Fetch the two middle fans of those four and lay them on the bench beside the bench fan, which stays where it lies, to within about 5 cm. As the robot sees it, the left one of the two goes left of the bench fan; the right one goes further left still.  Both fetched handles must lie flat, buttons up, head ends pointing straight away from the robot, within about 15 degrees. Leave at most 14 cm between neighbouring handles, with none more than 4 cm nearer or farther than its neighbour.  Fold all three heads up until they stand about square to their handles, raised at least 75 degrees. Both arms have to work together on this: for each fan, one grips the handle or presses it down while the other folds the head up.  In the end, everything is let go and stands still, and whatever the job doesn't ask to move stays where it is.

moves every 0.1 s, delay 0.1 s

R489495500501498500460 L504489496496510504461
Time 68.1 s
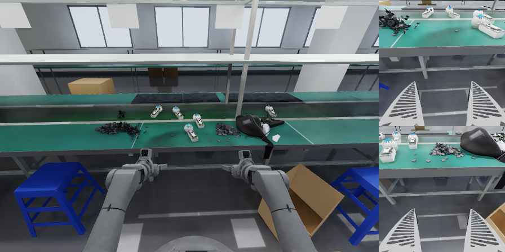C530 R566663411500564577600501499119e552604264 L452658413506563577600496496119e435603267 E500530

R478490500502496500460 L508477491491521508461
R471487499502495501471 L503466489489526511480
R469488498502495501500 L500461488489527512500
R465486498502495500500 L497458487489526512500
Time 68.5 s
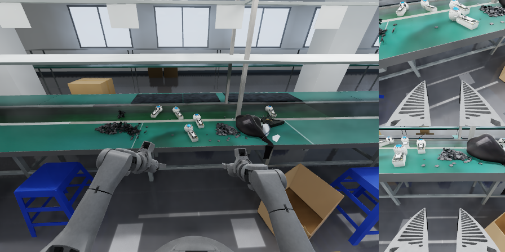C530 R557658412496561579600502504072e551604263 L458651408521574564594503466077e422594275 E500530

R463486498502494500500 L494456487489524513500
R461484498502494501500 L494455487489520512500
R460483498502493501500 L491454489489516512500
R456480498503493501500 L488453487488512513500e476374547
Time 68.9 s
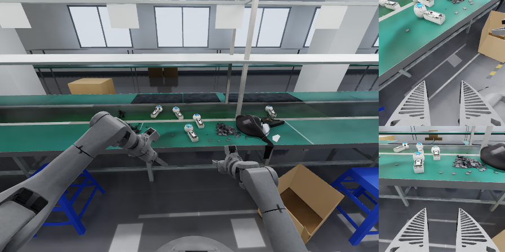C530 R540650411487558580599502514070e549604261 L466639398530587539574505433078e403563295 E500530

R455478499503493501500 L481445491489507513500e492374543
R454478499503492501500 L480443497491500511500e507386535
R455477501504492500500 L485443503492494509500e519400529
R457479502504493500500 L492448510495487506500e525424523
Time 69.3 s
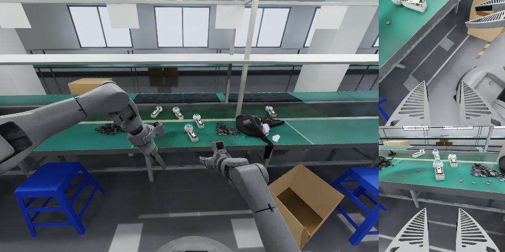C530 R521642411478555581597502525070e546603261 L463630389519596520570501428078e402531308 E500530

R458480502504494501500 L499455516498483504500e526449518
R461482502503494501500 L504471516499478502500e524470515
R463486502503495501500 L506482517500475500500
R466488502502497500500 L507491523502471499500
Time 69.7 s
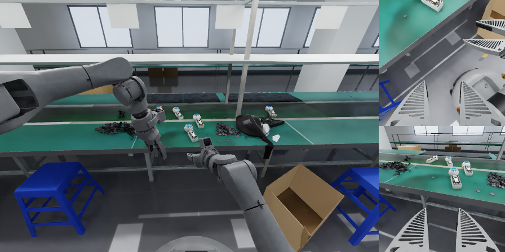C530 R505636411471551581594502533070e543602262 L465619393512597521585501448078e410515314 E500530

R467489502 L507497527504469498500e516489508
R470490502 L508501533507471497500e514493507
R472493501 L510500539510473497500
R476495501 L512506540510475498500
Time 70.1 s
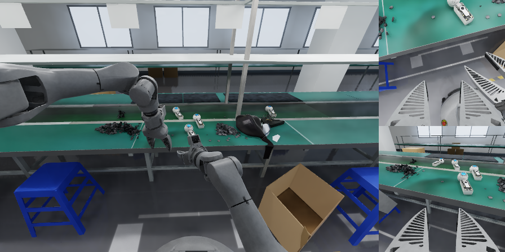C530 R494633411470551581594501534070e539600263 L467619404505595531599500484078e416513318 E500530

R478495501e495496507 L514513538510476499500
R480495501e499498507 L515514540511478499500e535508516
R484496502 L515513541512481500500
R488497502 L515508542512484501500
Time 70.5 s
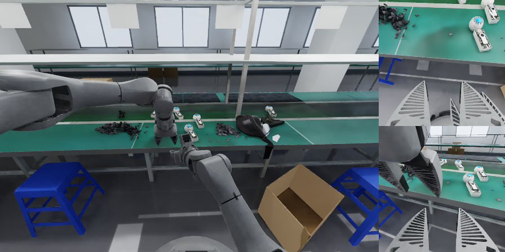C530 R486632411470551581594501534070e536599265 L471623421494589545599498517078e426517323 E500530

R487496501 L513511537511486502500e550513512
R492496501 L509507520506493501500
R496497501e503501503 L509501506
R499498501e504501503 L502500501
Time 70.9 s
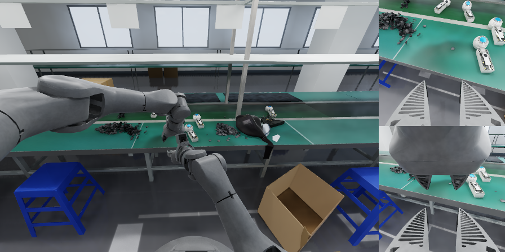C530 R482632411470551581594502534070e535598266 L474626432485583554595497531078e441521326 E500530

R500498502
R500498502
R499498501
hold
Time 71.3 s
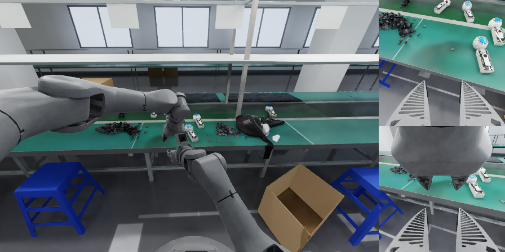C530 R483631412470551581594501534070e535598267 L475626432485583554595497531078e441521327 E500530

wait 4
B505499500
B510497500
B514495500
B518494499
B520493499
B521492500
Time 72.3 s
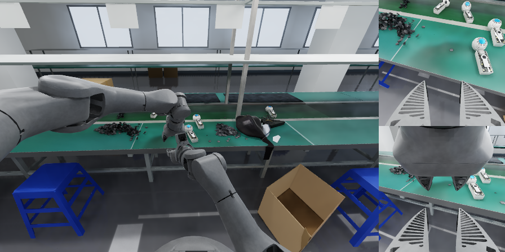C530 R482631412470551581594501534070e535598267 L475626432485583554595496531078e441521326 E500530

B521492500
B521492499
B521492500
B521492500
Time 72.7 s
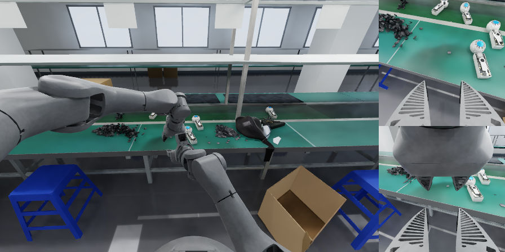C530 R482631412470551581594501534070e535598266 L475626432485583554595496531078e441521326 E500530

B521492499
B521492499
B521492499
B521492499
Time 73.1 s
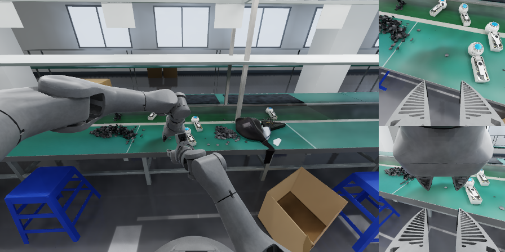C530 R482631412470551581594501534070e535598266 L475626432485583554595496531078e441521326 E500530

B521492499
B521492499
B521492499
B521492499
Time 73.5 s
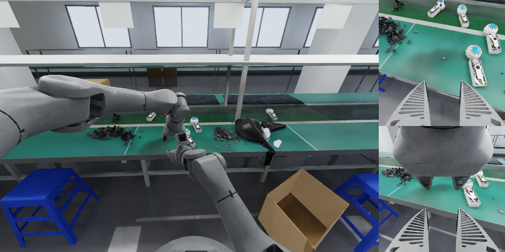C530 R482631412470551581594501534070e535598266 L475626432485583554595496531078e441521326 E500530

B521492499
B521492499
B521492499
B521492499
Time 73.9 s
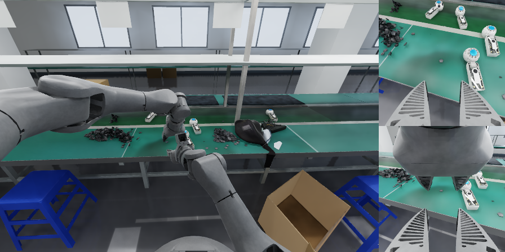C530 R482631412470551581594501534070e535598266 L475626432485583554595496531078e441521326 E500530

B521492499
B521492499
B521492499
B521492498
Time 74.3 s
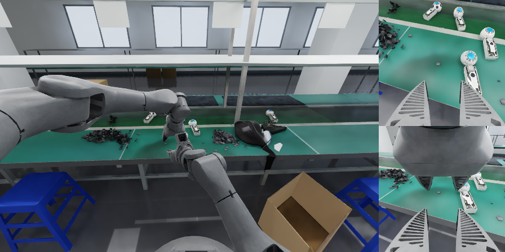C530 R482631412470551581594501534070e535598266 L475626432485583554595496531078e441521326 E500530

B521492499
B521492499
B521492499
B521492499
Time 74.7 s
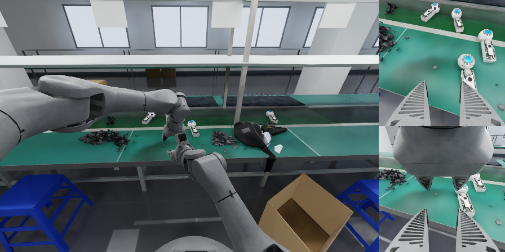C530 R482631412470551581594501534070e535598266 L475626432485583554595496531078e441521326 E500530

B521492499
B521492499
B521492499
B521492499
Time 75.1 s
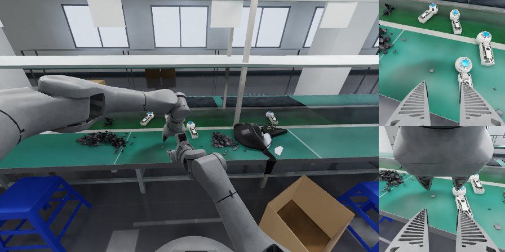C530 R482631412470551581594501534070e535598266 L475626432485583554595496531078e441521326 E500530

B521492499
B521492499
B521492499
B521492498
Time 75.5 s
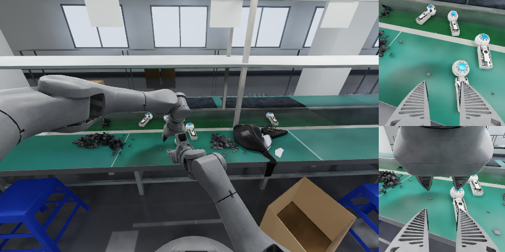C530 R482631412470551581594501534070e535598266 L475626432485583554595496531078e441521326 E500530

B521492498
B521492499
B521492499
B521492499
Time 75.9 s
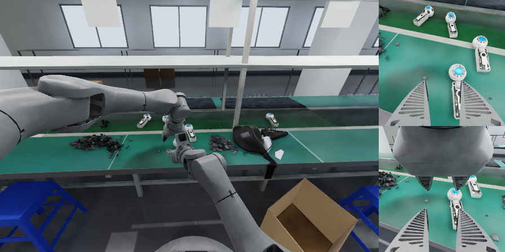C530 R482631412470551581594501534070e535598266 L475626432485583554595496531078e441521326 E500530

B521492499
B521492499
B521493499
B521493499
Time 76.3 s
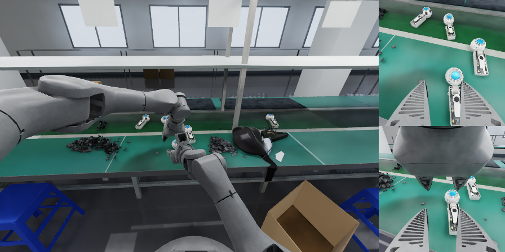C530 R482631412470551581594501534070e535598266 L475626432485583554595496531078e441521326 E500530

B521492499
B521492499
B521492499
B521492499
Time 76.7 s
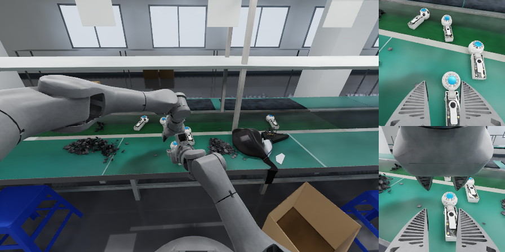C530 R482631412470551581594501534070e535598266 L475626432485583554595496531078e441521326 E500530

B521492499
B521492499
B521492499
B521492499
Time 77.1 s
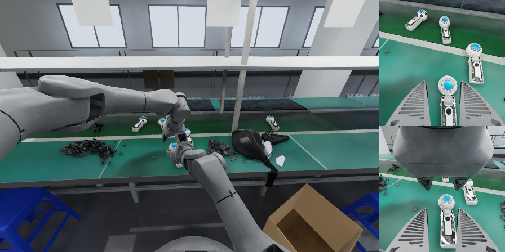C530 R482631412470551581594501534070e535598266 L475626432485583554595496531078e441521326 E500530

B517494499
B512495499
B507497499
hold
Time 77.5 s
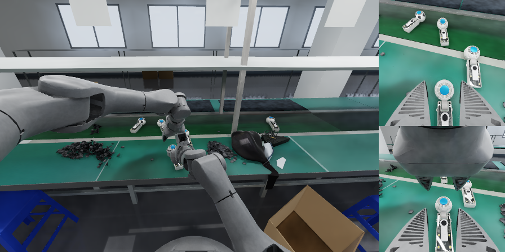C530 R482631412470551581594501534070e535598266 L475626432485583554595496531078e441521326 E500530

hold
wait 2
R501512501 L499515502
R501523502 L499530504
R501530500 L499539504
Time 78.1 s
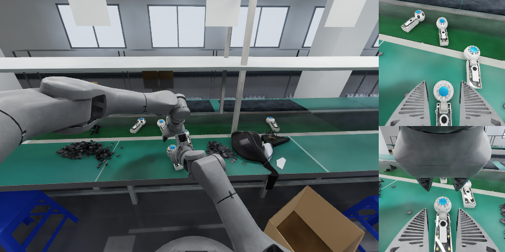C530 R483633413470550581594501534070e536598266 L475629433486583554595496531078e442522327 E500530

R501532498 L499539504e524520502
R501526498e510504501 L499530503500499501500e521514501
R501522498e510504502 L502521505
R504519502 L502524504
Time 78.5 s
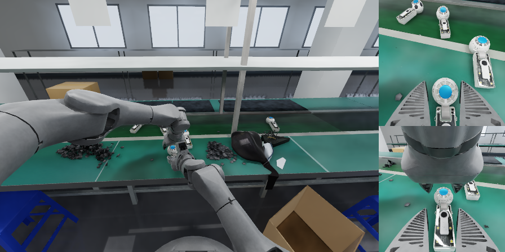C530 R482644412470550581594502534070e538599266 L474642435484583554595497532078e450529327 E500530

R502514502 L500519501
R499508500 L500512498
R499503500500500501492 L500505499500501500492
R499501500500500501492 L500502500500501500492
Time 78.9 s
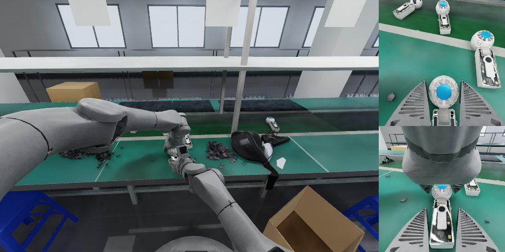C530 R483648413470550581594501534068e539600266 L474648435485583554595497532076e454533327 E500530

R499501499499499500483 L499501500500500501483e503499500
R500501499499499500483 L499501500500500501483
R501500500500500500483 L500500500500500500483
R500500500500500500483 L500500500500500500483
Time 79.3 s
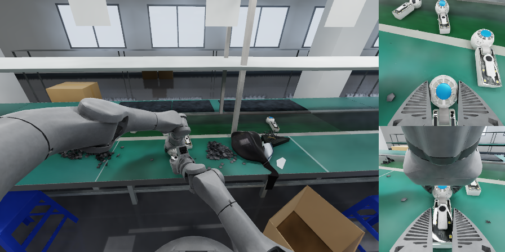C530 R483649413470551581594502534047e539600266 L474648435484583554595497532066e454533327 E500530

R500500500500500500492 L500500500500500500492
R501500500500500500492 L500500500500500500492
R501500500500500500492 L500495499500500500492
L501490497499500499490
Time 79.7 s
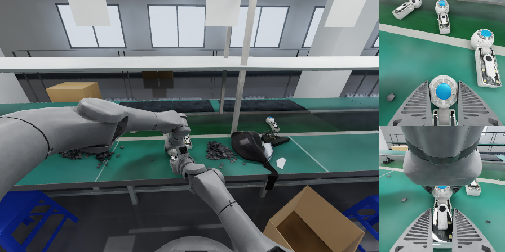C530 R483648413470551581594502534047e539600266 L474648435484583554595497532066e454533327 E500530

L502487494498500499490
R501502500 L504487492497500499490e498484501
R502503500e507502503 L505489489496500499490e499483501
R502503500e507502503 L506489489497500499490
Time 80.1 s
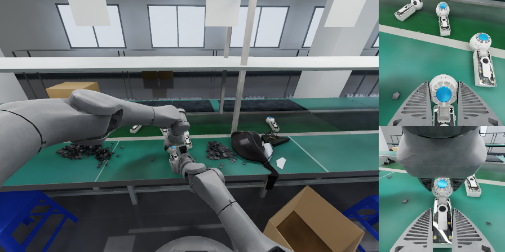C530 R482648413469550581594502534047e540600266 L474643434485584552595497532065e451528327 E500530

R502503500 L506491487497500499490
R502503500 L506492486497500499490
R502503500 L507494485496500499490
R503503500 L508495484496500498490e498486500
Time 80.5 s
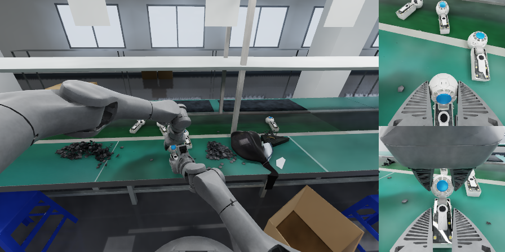C530 R482648413469550581594503535047e541600267 L476639429486586549594497533064e448523327 E500530

R503504500 L508497484497501498490e498487499
R503504500 L508498486498501499490
R503503500 L506500489
R503503500 L506502489497500499490
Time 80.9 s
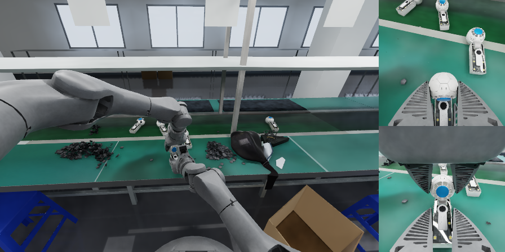C530 R482648413469550581594503535047e541600267 L477638425487587547595497532063e447520327 E500530

R503503500 L506503489497500499490
R503503500e506501503 L506504489497500499490
R503503500e506501503 L506504489497500499490
R503503500 L505504490497500499490
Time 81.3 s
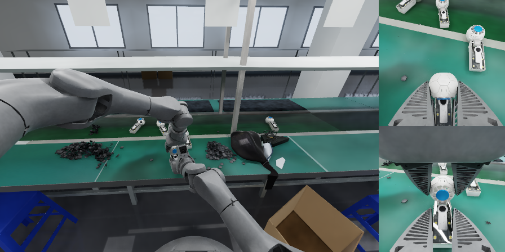C530 R482648413469550581594503534047e542600267 L478638423487588545594497533063e447519327 E500530

R503503500 L505504492497501499490
R503503500 L504503493
R502503500 L504503494
R502502500500501499525 L503502496498501499518
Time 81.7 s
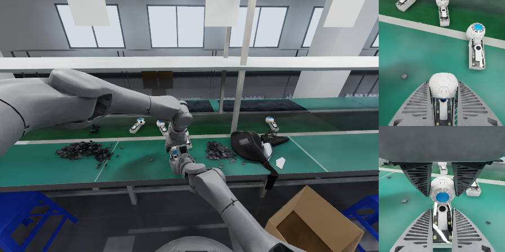C530 R482648413469550581594503535047e542600268 L478638422488589544594497533063e447519327 E500530

R502501500500501499525 L502500497498500499518
R501501500500500500516 L501499500499500500513e504496500
hold
L502499501
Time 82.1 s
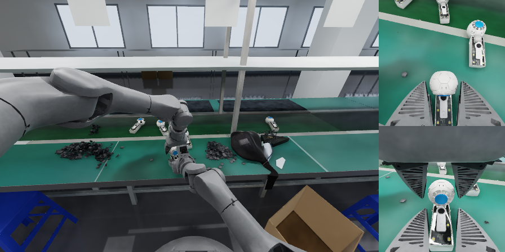C530 R483648413470550581594502534069e542601268 L479638421488590542594497533078e447518327 E500530

hold
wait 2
R501492496 L499485502
R503483493 L498471504
R506477489 L491460510502499501492
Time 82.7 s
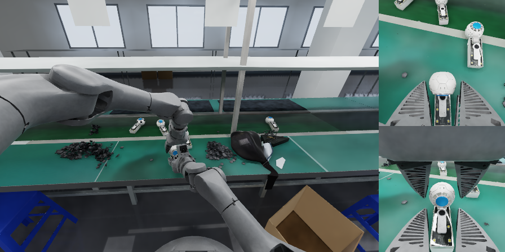C530 R483645412469550581594502534069e543601267 L479635421488590542595497532078e447516326 E500530

R508474487 L486457513504498501492
R517477485 L470481521509495503495
R525481483499501499500 L455506528513492505500
R529489484 L453520527513492506500
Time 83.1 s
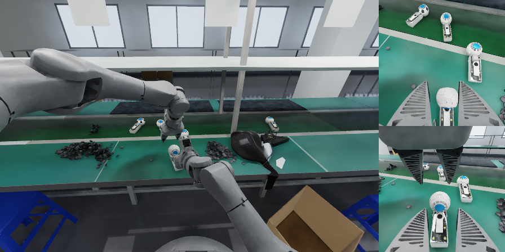C530 R487634408470550581594502534069e545602264 L471624428483585550593497536070e444512326 E500530

R527493485499501500500 L458522524513492506500
R524496487 L465518520511493505500
R519498488499501499500 L473516515509494504500
R511500493 L486509509505497502500
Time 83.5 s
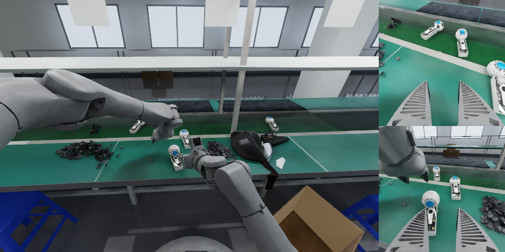C530 R498630403471550582595502533069e549604260 L454631438472574561589497546070e444520327 E500530

R504502497 L497505502e507502501
R502503499 Le505498500
R502503499 L501496503
R502503499 L500497502
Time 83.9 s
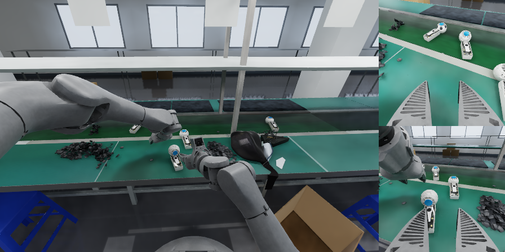C530 R499629402471550582595501532069e550605259 L452633438470572562588497547070e446523327 E500530

R502503499 L500497502
R502502499
hold
hold
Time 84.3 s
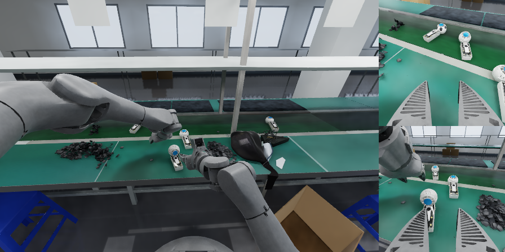C530 R499630401472551581595501532069e550605259 L452633439470572562588496547070e446523327 E500530

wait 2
B507500499
B511501498
B516503497
B519504496
B521505496
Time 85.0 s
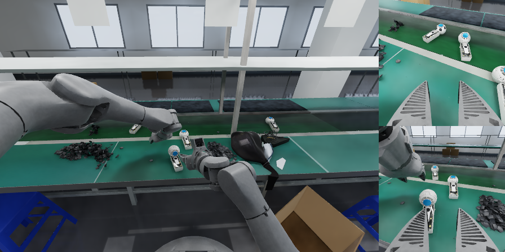C530 R499630401472551581595501532069e550605259 L452633439470572562588496547070e446523327 E500530

B521506496
B521507496
B521507495
B521508495
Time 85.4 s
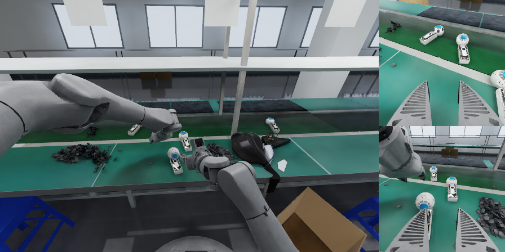C530 R499630401472551581595501532069e550605259 L452633439470572562588496547070e446523327 E500530

B521508495
B522508496
B522508496
B522507496
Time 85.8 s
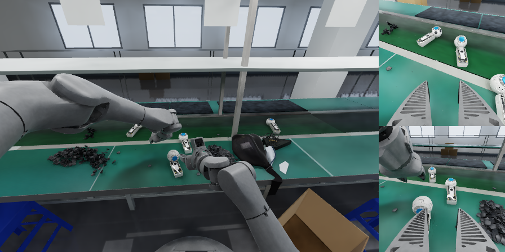C530 R499630401472551581595501532069e550605259 L452633439470572562588496547070e446523327 E500530

B522507496
B521507495
B521507495
B521508495
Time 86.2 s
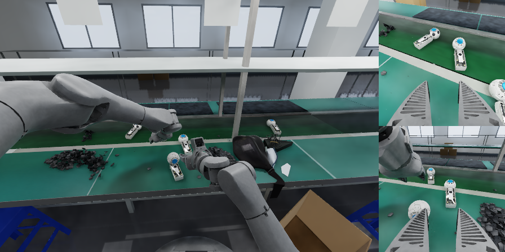C530 R499630401472551581595501532069e550605259 L452633439470572562588496547070e446523327 E500530

B521508496
B521508496
B521507496
B521507496
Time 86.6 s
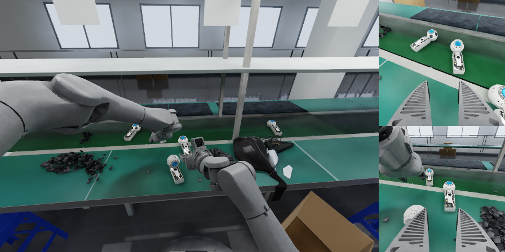C530 R500630401472551581595501532069e550605259 L452633439470572562588496547070e446523327 E500530

B521507496
B521507495
B521508495
B521508495
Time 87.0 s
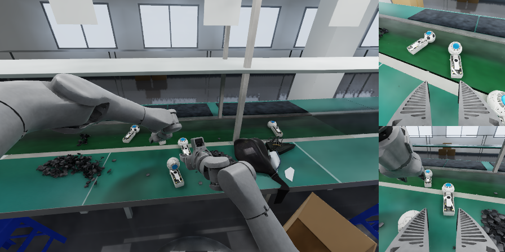C530 R500630401472551581595501532069e550605259 L452633439470572562588496547070e446523327 E500530

B522508496
B522508496
B522507496
B521507495
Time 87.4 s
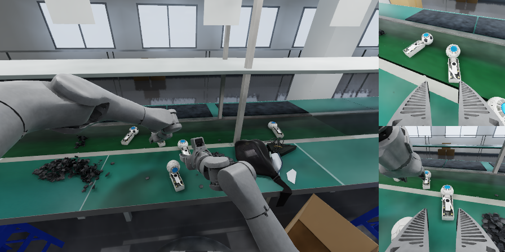C530 R500630401472551581595501532069e550605259 L452633439470572562588496547070e446523327 E500530

B521507495
B521507495
B521508496
B521508496
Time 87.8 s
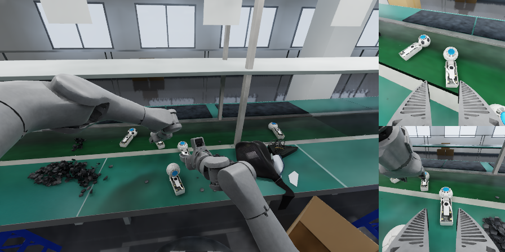C530 R500630401472551581595501532069e550605259 L452633439470572562588496547070e446523327 E500530

B521508496
B521508495
B521507495
B521507495
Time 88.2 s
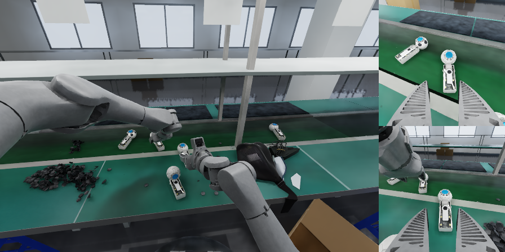C530 R500630401472551581595501532069e550605259 L452633439470572562588496547070e446523327 E500530

B521507496
B521507496
B521508496
B521508496
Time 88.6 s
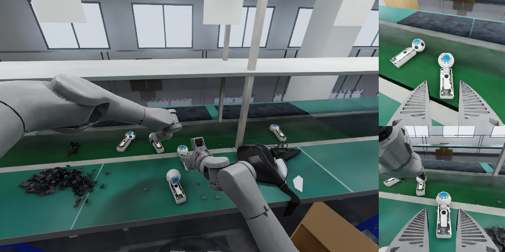C530 R500630401472551581595501532069e550605259 L452633439470572562588496547070e446523327 E500530

B522508495
B522508495
B517506496
B512504498
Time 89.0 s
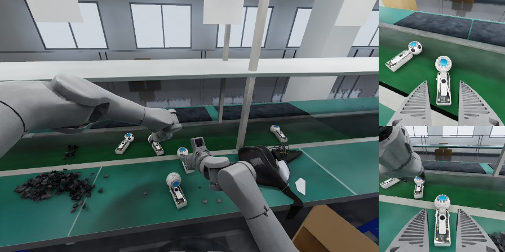C530 R500630401472551581595501532069e550605258 L452633439470572562588496547070e446523327 E500530

B507503499
hold
hold
hold
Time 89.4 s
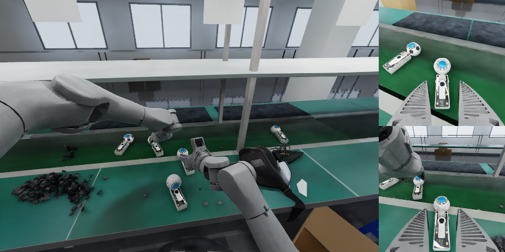C530 R500630401472551581595501532069e551605258 L452633439470572562588496547070e447524327 E500530

hold
R498512502 L499512502
R497524504 L497524504
R496533504500499501500 L496535503
R496534504 L497539502499500501500
R497529503 L498534501
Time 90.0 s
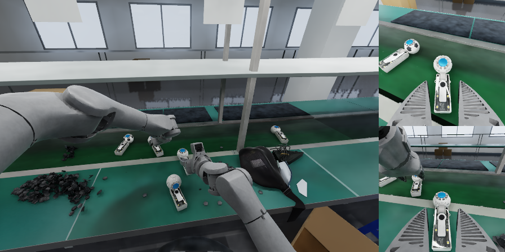C530 R499641403471550581595502532069e552605258 L450642442469571563588496548070e450531327 E500530

R496523502 L500529500
R497515501 L500519500
R497509500 L502512498
R497503500501499500492 L502506498500501500492
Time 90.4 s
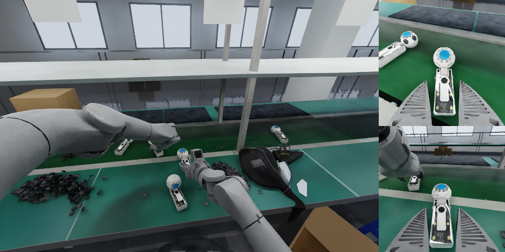C530 R499647404471551581595502532069e552605257 L449649442469571563588497548070e455538326 E500530

R497501499500499500492 L502504499500501500492
R498501499500500500483 L501502499500500500483
R498501499500500500483 L500501500500500500483
R498500500500500500483 L501501500500500500483
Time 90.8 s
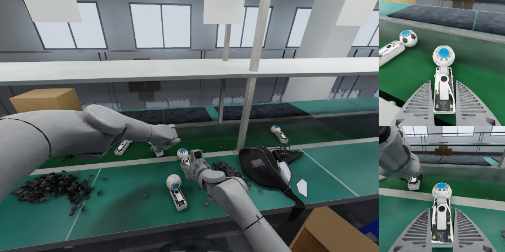C530 R498647404471550581595502532050e552605257 L450650442469571563588497547050e455539326 E500530

R499500500500500500483 L500501499500500500483
R499501500500500500492 L500501499500500500492
R499500500500500500492 L501501499499500500492
R500488500500500500492 L501486499499500500492
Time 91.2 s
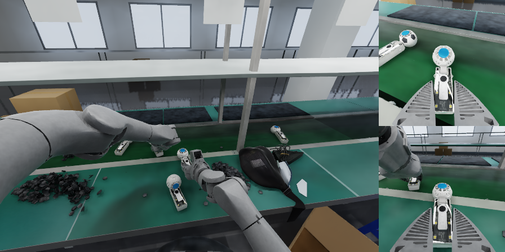C530 R498647404471550581595502532046e552605257 L450650442469571563588497547045e454538326 E500530

R500477500 L500470499
R501462501 L498449503
R503454503 L498438504
R516453504 L506434500502501499490
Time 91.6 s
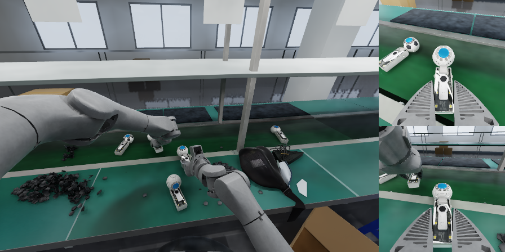C530 R498637403471551581595502533046e552605259 L450636441469572562588498547045e448526327 E500530

R530457504501501500490 L514435495502502499490
R543472503501503500490 L531456484501507500490
R548484502 L547476474501511500490e496467494
R551493499500502500490 L553491468500513500490e503475495
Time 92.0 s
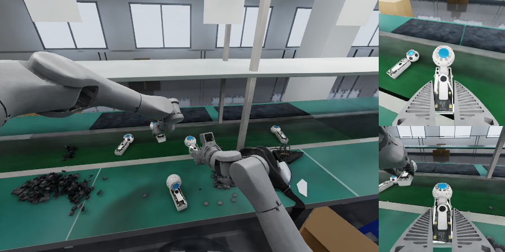C530 R511625404473550582595502530046e555605261 L459620435473572564592498540045e442512325 E500530

R552495498500503499490 L557492469501513499490
R550495498500503500490 L557494469501513499490
R551496498500503500490 L556496467501513500490
R551496498 L555496467501512500490e520486497
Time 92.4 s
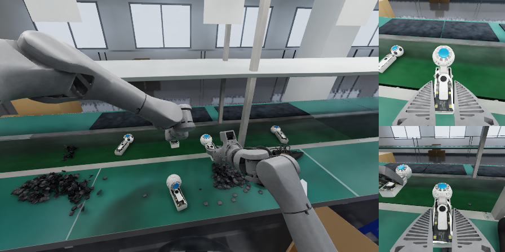C530 R535623404477550583597502525046e565606259 L484618419488572568598497521045e445504324 E500530

R549495498500502500490 L556497467500512500490e524485497
R545495498 L555495470501513500490
R540496498500502500490 L552496471501512500490
R533497499 L543497476501509500490
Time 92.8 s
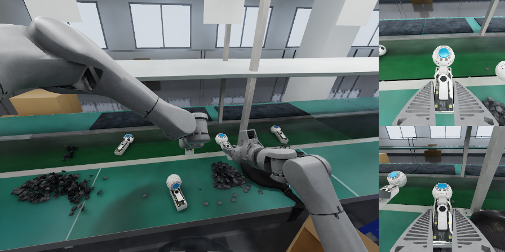C530 R552621403479550584597502523046e572606258 L502619407497572569600498506045e452501323 E500530

R526496499500501500490 L535497481500508500490e523489495
R514497500 L519497490500504500490e516489495
R505498500e508499500 L508495499
Re506499500 L502497501
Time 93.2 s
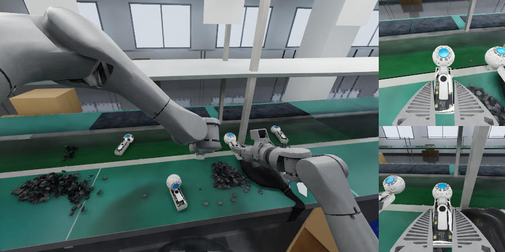C530 R560621403480551584598503521046e577605257 L513618401503572569600498497045e458498322 E500530

R502499500 L500498501
L500498501
R501498501 L500498501
R501498501
R501498501
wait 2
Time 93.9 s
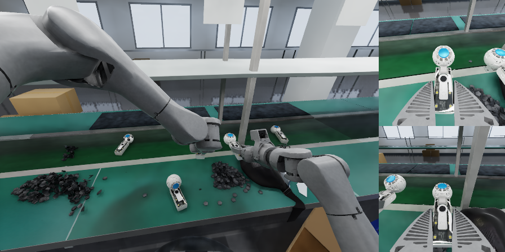C530 R561621403480550584598502521046e577605257 L514618401503572570600498498045e458498321 E500530

hold
B498505501
B494509502
B491512503
B488514504
B485515504
B484515504
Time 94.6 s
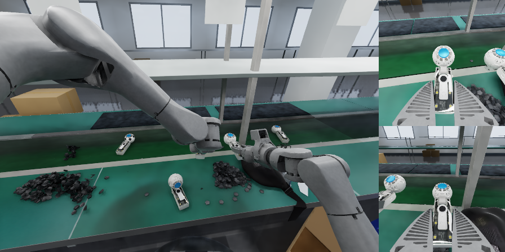C530 R561621403480550584598502521046e578605257 L514618401503572570600498498045e458498322 E500530

B484515504
B484516504
B484516504
B484516505
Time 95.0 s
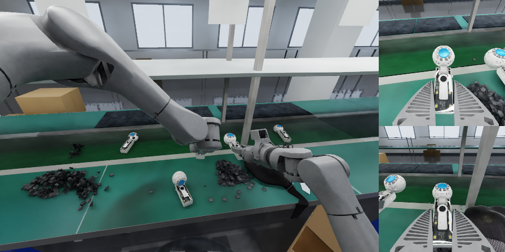C530 R561621403480550584598502521046e578605257 L514618401503572570600498498045e458498322 E500530

B484516505
B484515505
B484515504
B484515504
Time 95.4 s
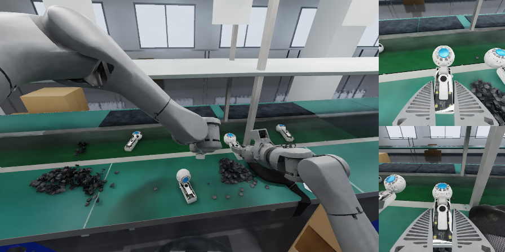C530 R561620403480550584598502521046e578605257 L514618401503572570600498498045e458498322 E500530

B484515504
B483516504
B483516505
B483516505
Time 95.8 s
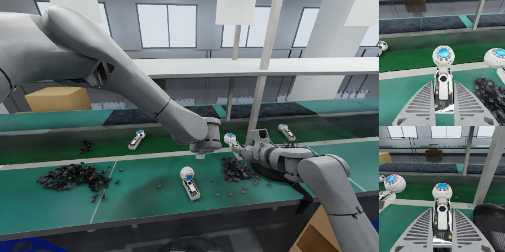C530 R561620403480550584598502521046e578605257 L514618401503572570600498498045e458498322 E500530

B484516504
B484515504
B484515504
B484515505
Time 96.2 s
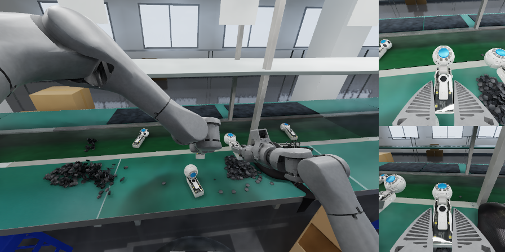C530 R561620403480550584598502521046e578605257 L514618401503572570600498498045e458498322 E500530

B484515505
B484516505
B484516504
B483516504
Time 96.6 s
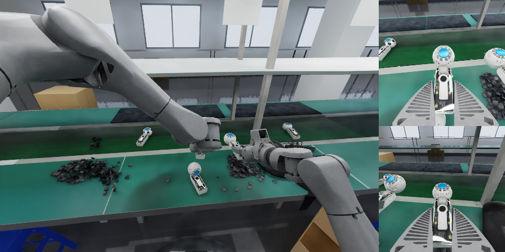C530 R561620403480550584598502521046e578605257 L514618401503572570600498498045e458498322 E500530

B483516504
B483516505
B484516505
B484515504
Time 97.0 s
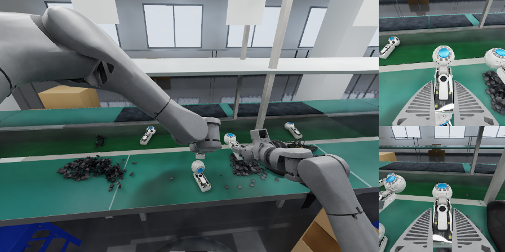C530 R561620403480550584598502521046e578605257 L514618401503572570600498498045e458498322 E500530

B484515504
B484515504
B484515505
B484516505
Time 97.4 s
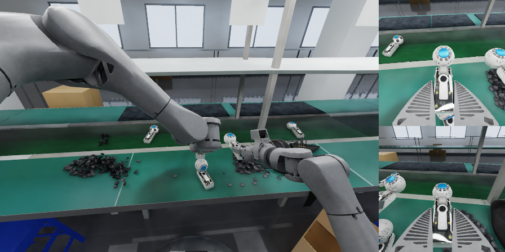C530 R561620403480550584598502521046e578605257 L514618401503572570600498498045e458498322 E500530

B484516505
B484516504
B483516504
B483516504
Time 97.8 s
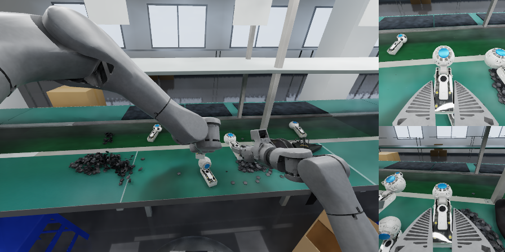C530 R561620403480550584598502521046e578605257 L514618401503572570600498498045e458498322 E500530

B483515504
B484515505
B484515505
B484516505
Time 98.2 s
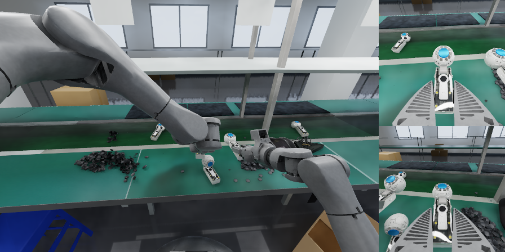C530 R561620403480550584598502521046e578605257 L514618401503572570600498498045e458498322 E500530

B484516504
B484516504
B484516504
B484516504
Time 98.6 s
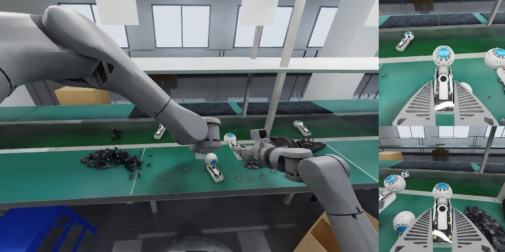C530 R561620403480550584598502521046e578605257 L513618401503572570600498498045e458498322 E500530

B484515505
B484515505
B484515505
B487512503
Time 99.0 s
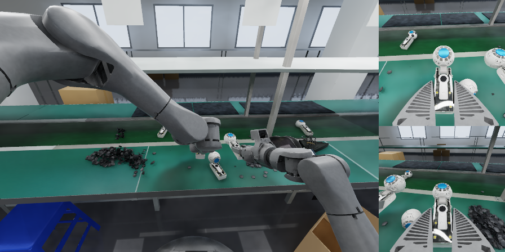C530 R561620403480550584598502521046e578605257 L513618401503572570600498498045e458498322 E500530

B491509502
B494506501
B496503500
hold
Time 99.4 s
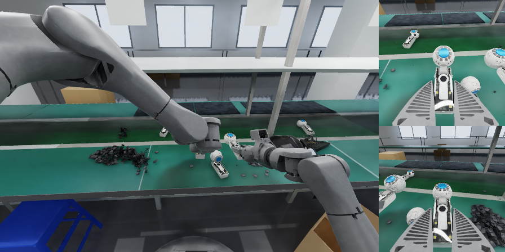C530 R561620403480550584598502521046e578605257 L513618401503572570600498498045e458499322 E500530

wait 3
L500511499
L499523499
L499530499
L501531499e517516502
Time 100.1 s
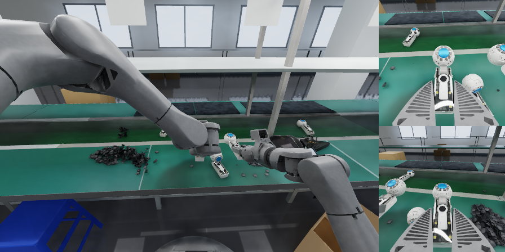C530 R561620403480550584598502521046e578605257 L513623401503572570600498498045e460502323 E500530

L501531498e519516501
L502528498
L501530498
Re508498500 L500531498500500499490
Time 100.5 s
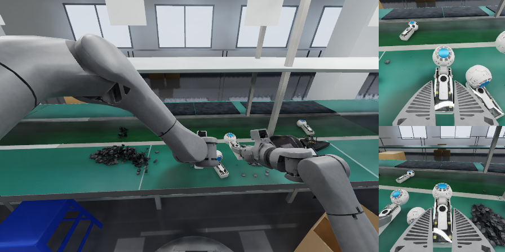C530 R561620403480550584598502521046e578605257 L512636401503572570600498498045e466510323 E500530

Re509498500 L501529498
L501526499e511519500
R497501499 L502517499e510511499
R498501499 L503509499
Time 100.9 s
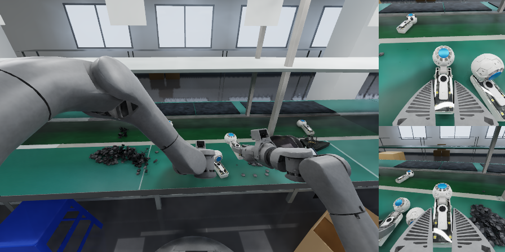C530 R561620403481550584598502521046e580605257 L512645400503571570600497498045e468517324 E500530

L501505500500500500525
L499504500499500500525
L499501499499500500517
Re509498500 L500500499
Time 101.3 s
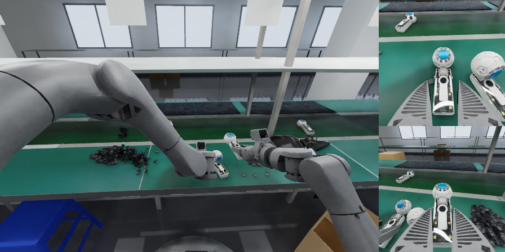C530 R561620403481550584598502521046e580604257 L512646401503571570600497499067e469517324 E500530

Re510498500 L501486498
R502501500 L500473497
R484503499500502500490 L496458500500500501512
R467505499500503500490 L492451502500500501512
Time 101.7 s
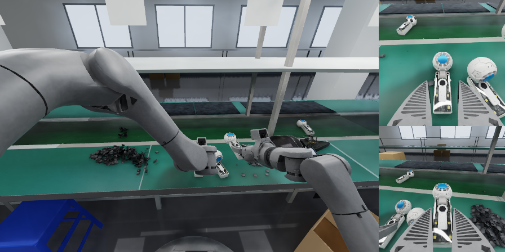C530 R560621403481550584598502520046e580604257 L513639400503572569600497498070e467511323 E500530

R449504499500504501490 L479457517497500500506
R444502501500505501490 L466466531494500500500
R436502500500505501490e457501503 L459472539493500500500
R437504500500506501490e456498502 L458475540493500499500e458487497
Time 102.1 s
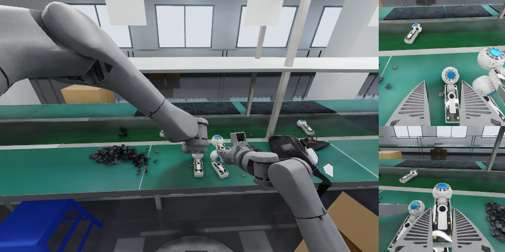C530 R537625402488551585599501514046e563606257 L502622409504576564600497498078e455497321 E500530

R436504501501506501490 L458479537494500499500e462495498
R437504502501506501490 L460483534494500499500
R435505501500506501490 L469486527495500500500
R436506501500506501490 L476487522496500500500
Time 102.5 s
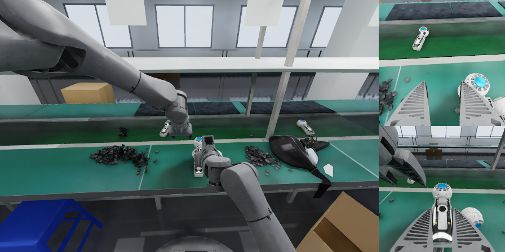C530 R513627402494551586600501507046e547604257 L489615422504581559600497498078e445494320 E500530

R440512501500505502490 L488502510e489511504
R446519500500505501490 L495514502e488517506
R461523500499504501490 L495529496
R472525500 L497530497
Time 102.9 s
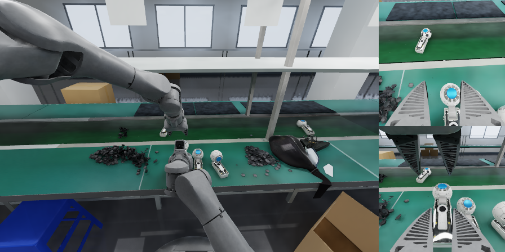C530 R490633402498550586600502501046e532598257 L485616427504582557600496498078e442497321 E500530

R490515501 L499518499
R499506500 L499508499
R503501501 L500502501
R504502501 L500502500
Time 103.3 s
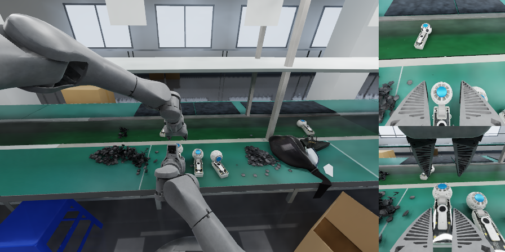C530 R484638402499551586600503500046e528596258 L484621426504583556600496498078e443500323 E500530

R504502500 L500502499
R502502500 L500502500
L500502500
hold
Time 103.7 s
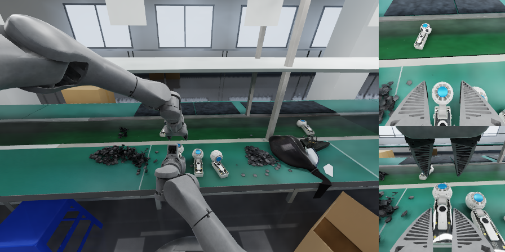C530 R485638402499551586600503499046e528597259 L485621426504583556600496498078e443501323 E500530

hold
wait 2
R500508499 L500515500
R501517499501499500490 L500530500
R501517499 L500531499
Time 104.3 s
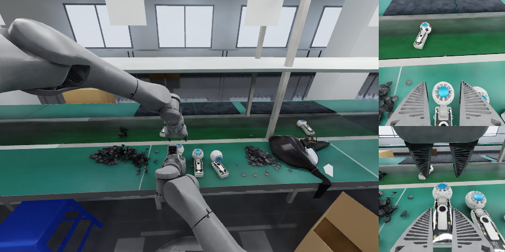C530 R485639402499550586600503499046e529597259 L484625427504582556600496498078e443503323 E500530

R502518498 L500531499
R501519498 L500534501
R500514497 L501525499
R500509497 L501521499e500519503
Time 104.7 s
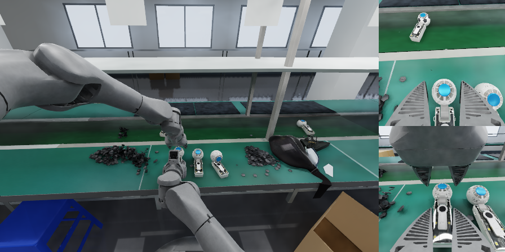C530 R485645403499550587600503500046e531598258 L484637427504583556600497498078e446511326 E500530

R500507498e506503502 L500521502e500521503
R500506498e506503503 L497526500
R502501501 L499524500
R502501501 L502515500
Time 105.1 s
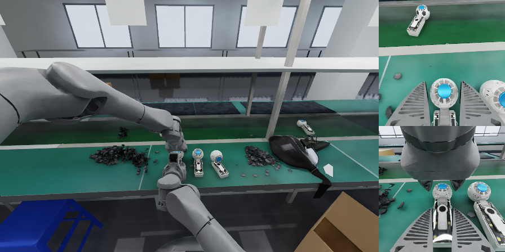C530 R485647402499550587600503500046e532598259 L484647427504583556600497498078e447519327 E500530

L501508500
L500503500500500500492
L500501500500500500492
L500499501500500500483
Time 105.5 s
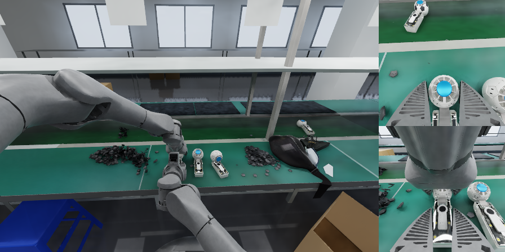C530 R485647402499550587600503500046e532598259 L484649427504583556600496498073e448521327 E500530

L500499501500500501483
L499499501500500501483
L499500500500500500492
L499500500500500500492
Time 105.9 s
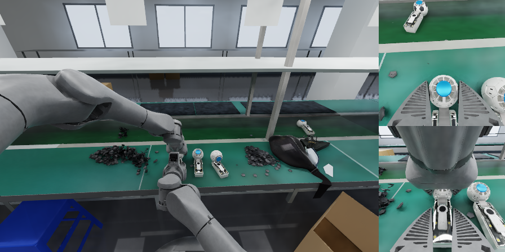C530 R485647402499550587600503500046e532598259 L485649427504583556600497497069e448521327 E500530

L499494499500500500492
L500488499
L500485497499500500490
L500485495497499500490
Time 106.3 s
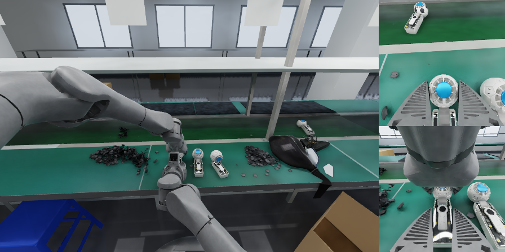C530 R485647402498550587600503500045e532598259 L485646426504583556600497497068e447519327 E500530

L500485493497499500490
R502502499 L501485492497500500490e489490498 B499502505
R502502499 L501486491e488491498
R501503499 L500489490497500500490
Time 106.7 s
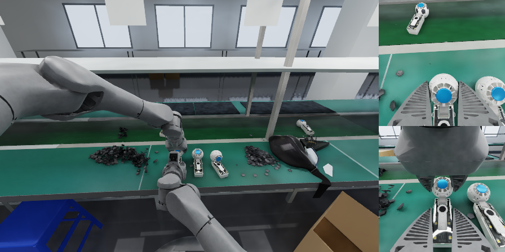C530 R485646402498549587600503500045e532598259 L484642424504585553600497498067e445515326 E500530

R501504499 L500490487497500500490
R501504499 L500491486497500500490
R501504499 L500493485497500500490
R501504498 L500494485497500500490
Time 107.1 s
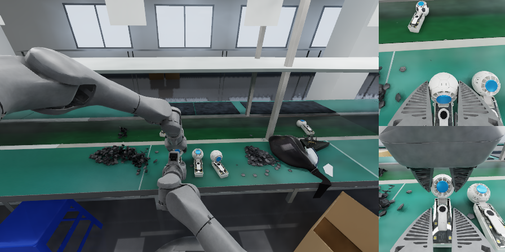C530 R485646402498549587600503500045e532598259 L484638419504587550600497497065e442511325 E500530

R501504498 L500496484497500500490
R501504499 L500498485
R501504499 L500499488498499500490
R501504498 L500500490497499500490
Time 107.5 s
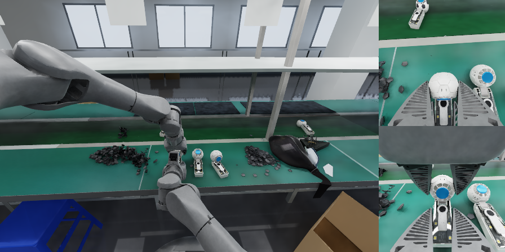C530 R485646402498549587600503500045e532598259 L484637414504588547600497497064e439508324 E500530

R501504498 L500502490496500500490
R501504499 L500502490496500500490
R501503499 L500503490496500500490
R501504498 L500503490496500500490
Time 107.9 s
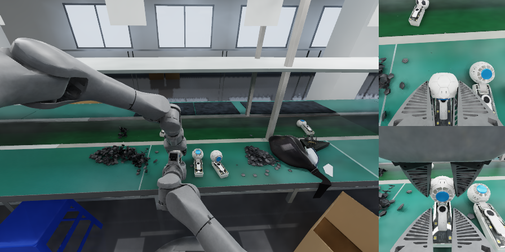C530 R485646402498549587600503500045e532598259 L484637412504589545600497498064e439508324 E500530

R501504498 L500503491
R501504499 L500503493
R501503499 L500503494
R501503498499500499526 L500501495498500500517
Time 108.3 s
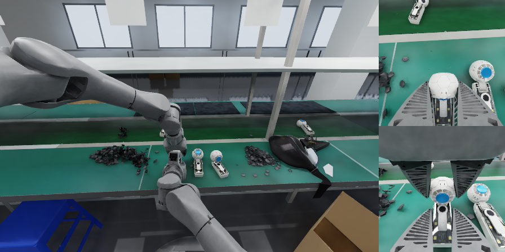C530 R485646402498549587600503500045e532598259 L484637412504590544600496498063e439507324 E500530

R501502498499500499526 L500500497498500500517
R501501499500500500517 L501499499499500500513
L502499499
L502499498
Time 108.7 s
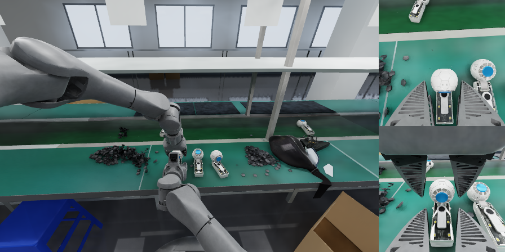C530 R485647402499550587600502500069e532598259 L484637411504591542600497498078e439507324 E500530

L502499499
hold
hold
hold
hold
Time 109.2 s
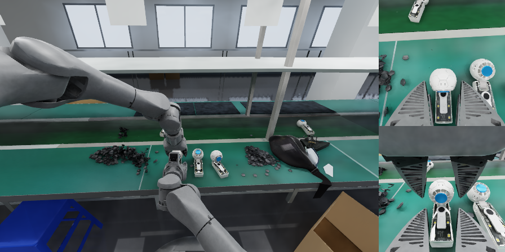C530 R485647402499550587600502500069e532599259 L484637411504591542600496498078e439507324 E500530

hold
R500489496 L500486502
R500477491 L500473504
R508471488 L505460509
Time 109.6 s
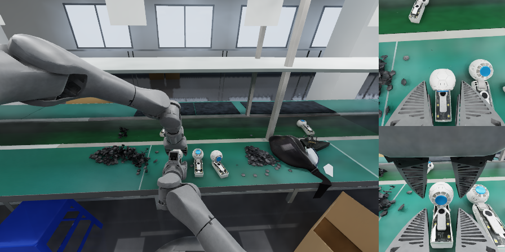C530 R485644401499549587600503500069e533599258 L484634411504591542600497498078e439506324 E500530

R515469487 L509455510502500500500
R533479494 L529474515505501500500e512498501
R547491502499501499500 L547497516507501500500e526515508
R548498504e513506495 L550514513507501501500
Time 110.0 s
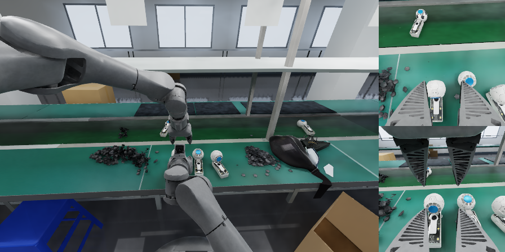C530 R497633399499550587600503499069e537601254 L495621417504588547600496498078e444502323 E500530

R542498503e511505495 L548515511507501501500
R534500501498501499500 L541512510506501500500
R529499501 L534510508505501500500
R514500500 L518506505
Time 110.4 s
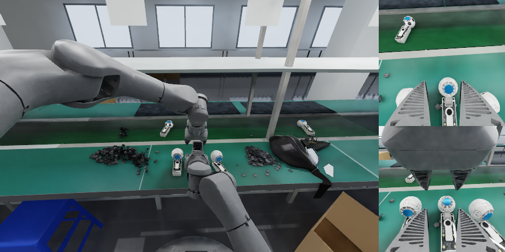C530 R510631400500550586600502498069e541603253 L510625420504584553600497497078e454508325 E500530

R505501499 L507503501
R500502499
R500502499
R500502499
R500502499
hold
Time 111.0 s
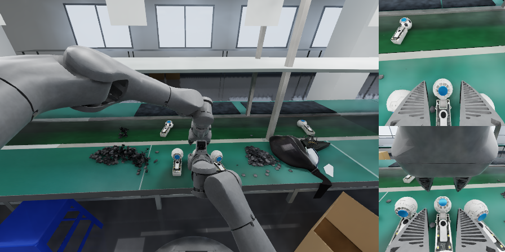C530 R513631400500551586600502498069e542604253 L513626421505584555600497496078e458511325 E500530

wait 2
R501512501 L499514503
R501524502501499500500 L499528506
R502530502 L500537506500499499500
R503530501 L501539506
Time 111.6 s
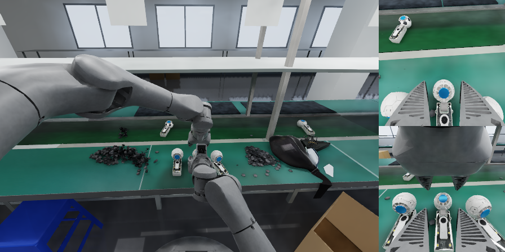C530 R513637400499551586600503499069e544604252 L513632423504583556600497497078e460515325 E500530

R501521501 L500530503
R500517500500499499500 L501525502
R500517501 L501524503499499500500
R501513501 L501519500
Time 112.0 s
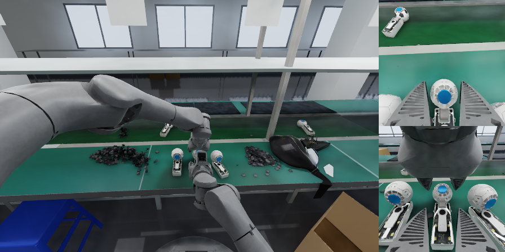C530 R514647401499551586600502500069e546605251 L512644426504583556600496499078e465524325 E500530

R500507500 L502512497
R499502500501500499492 L501506498500501500492
R499500500501500499492 L500504498500501500492
R499499501500500500483 L500502499500501500483
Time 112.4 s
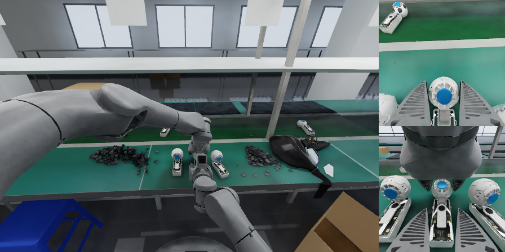C530 R514649401499551586600502500063e547605251 L513647425504583556600497499073e467527325 E500530

R500499501500500500483 L500501500500500500483
R500499501500500500483 L500501500500500500483
R501499501501500500483 L500501500500500500483
R500499501501500500492 L500501500500500500492
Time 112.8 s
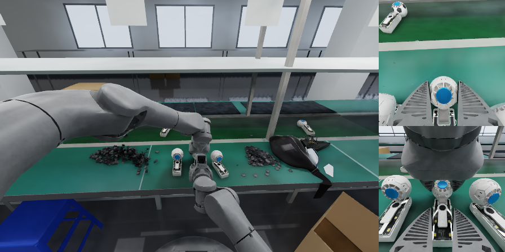C530 R513649401499551586600502501048e547605251 L513647425504583556600497498065e467527325 E500530

R500499501500500500492 L499501500500500500492
R500499500500500500492 L499496497499500500492
L500492495498500500490
L500489492497500500490
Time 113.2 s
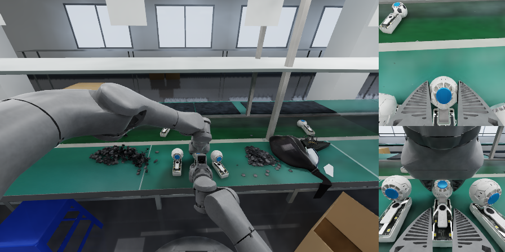C530 R513649401499550586600502501048e547605251 L513645425504583555600496498065e466526325 E500530

L500489490496500500490
L500491488496500500490
L501492487497500500490
L501493486497500500490
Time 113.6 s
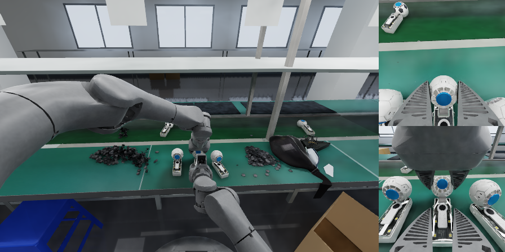C530 R513649401499550586600502501048e547605251 L513642423504585553600496498065e464522325 E500530

L500493485496500500490
L500495484496500500490
L501496484497501500490
L500497484497500500490
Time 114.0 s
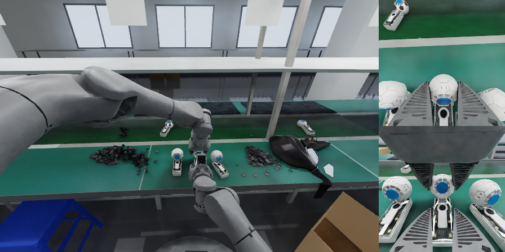C530 R513649401499550586600502501048e547605251 L513640418504587550600496498064e461518326 E500530

L500498483497500500490
L500501482496500500490
L501503482495500500490
L500503486496500500490
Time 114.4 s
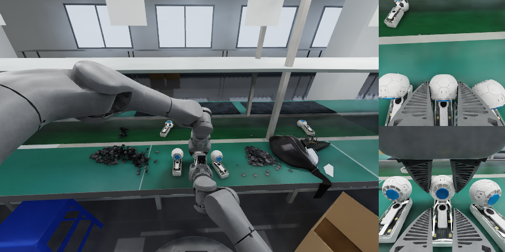C530 R513649401499550586600502501048e547605251 L513638414504588548600496498063e458516326 E500530

L500504489
R501500500500500499523 L500502493498500501518
R501500500500500500523 L500501495498500501518
R500494498500500500515 L501494500499500500513
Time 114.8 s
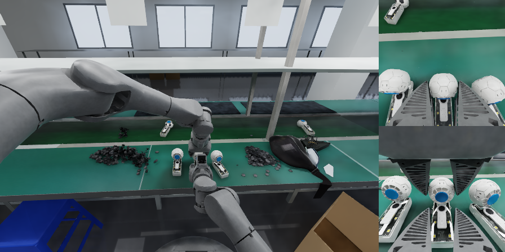C530 R514649401499550586600501500061e547605251 L513639411504589546600496499072e458515326 E500530

R499488497 L501486504
R499479494 L501470503
R499472491 L499458501
R499469491 L500453501
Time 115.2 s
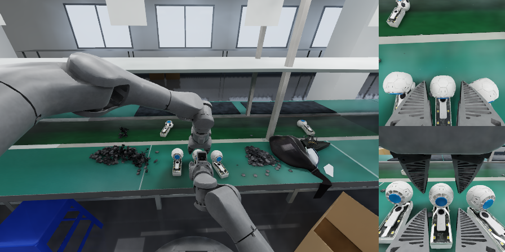C530 R514641399499550587600501500069e546605250 L513629412504589545600496499079e457510325 E500530

R499470491 L500453501
R498475493 L500459501
R498481494 L500466500
R499490497 L500481499
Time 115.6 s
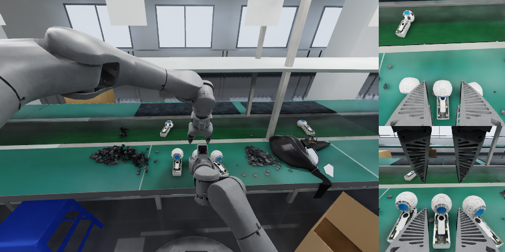C530 R514631396499550587600501500069e544605250 L513614412504589545600496499079e454502323 E500530

R499497499e494499497 L500493499
Re495499497 L500499498
R498500498 L500499498
L500499499
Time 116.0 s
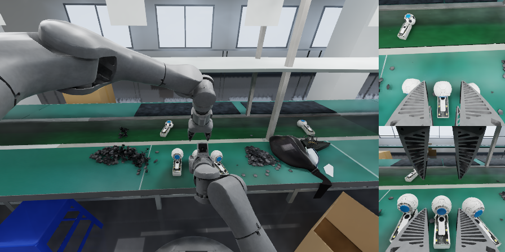C530 R514631396499550586600501500069e543604249 L513612412504589546600496499079e454500323 E500530

L501499499
hold
hold
hold
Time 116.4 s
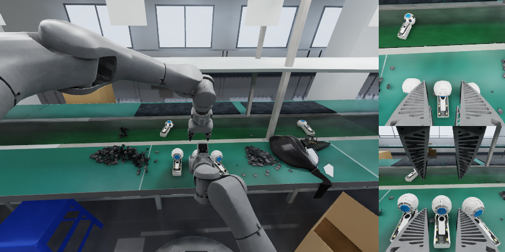C530 R514630396499550586600501500069e543604249 L513612412504589545600496499079e454500323 E500530

hold
hold
hold
hold
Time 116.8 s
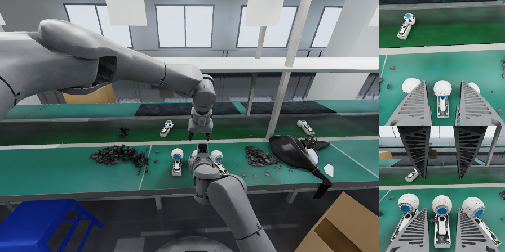C530 R513630396499550586600501501069e543604249 L513612412504589545600496499079e454500323 E500530

hold
hold
hold
hold
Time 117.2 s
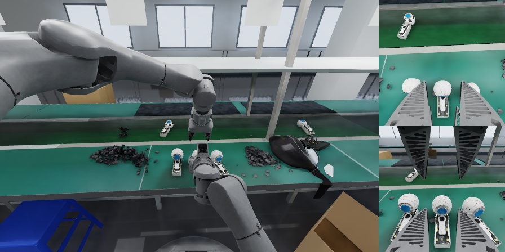C530 R513630396499550586600501500069e543604249 L513612412504589545600496499079e454500323 E500530

hold
hold
hold
hold
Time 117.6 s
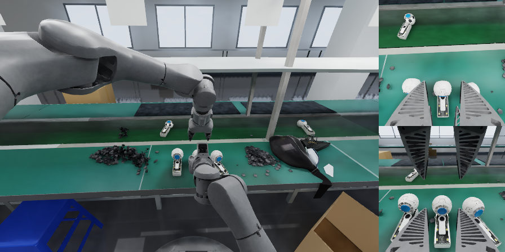C530 R513630396499550586600501500069e543604249 L513612412504589545600496499079e454500323 E500530

done
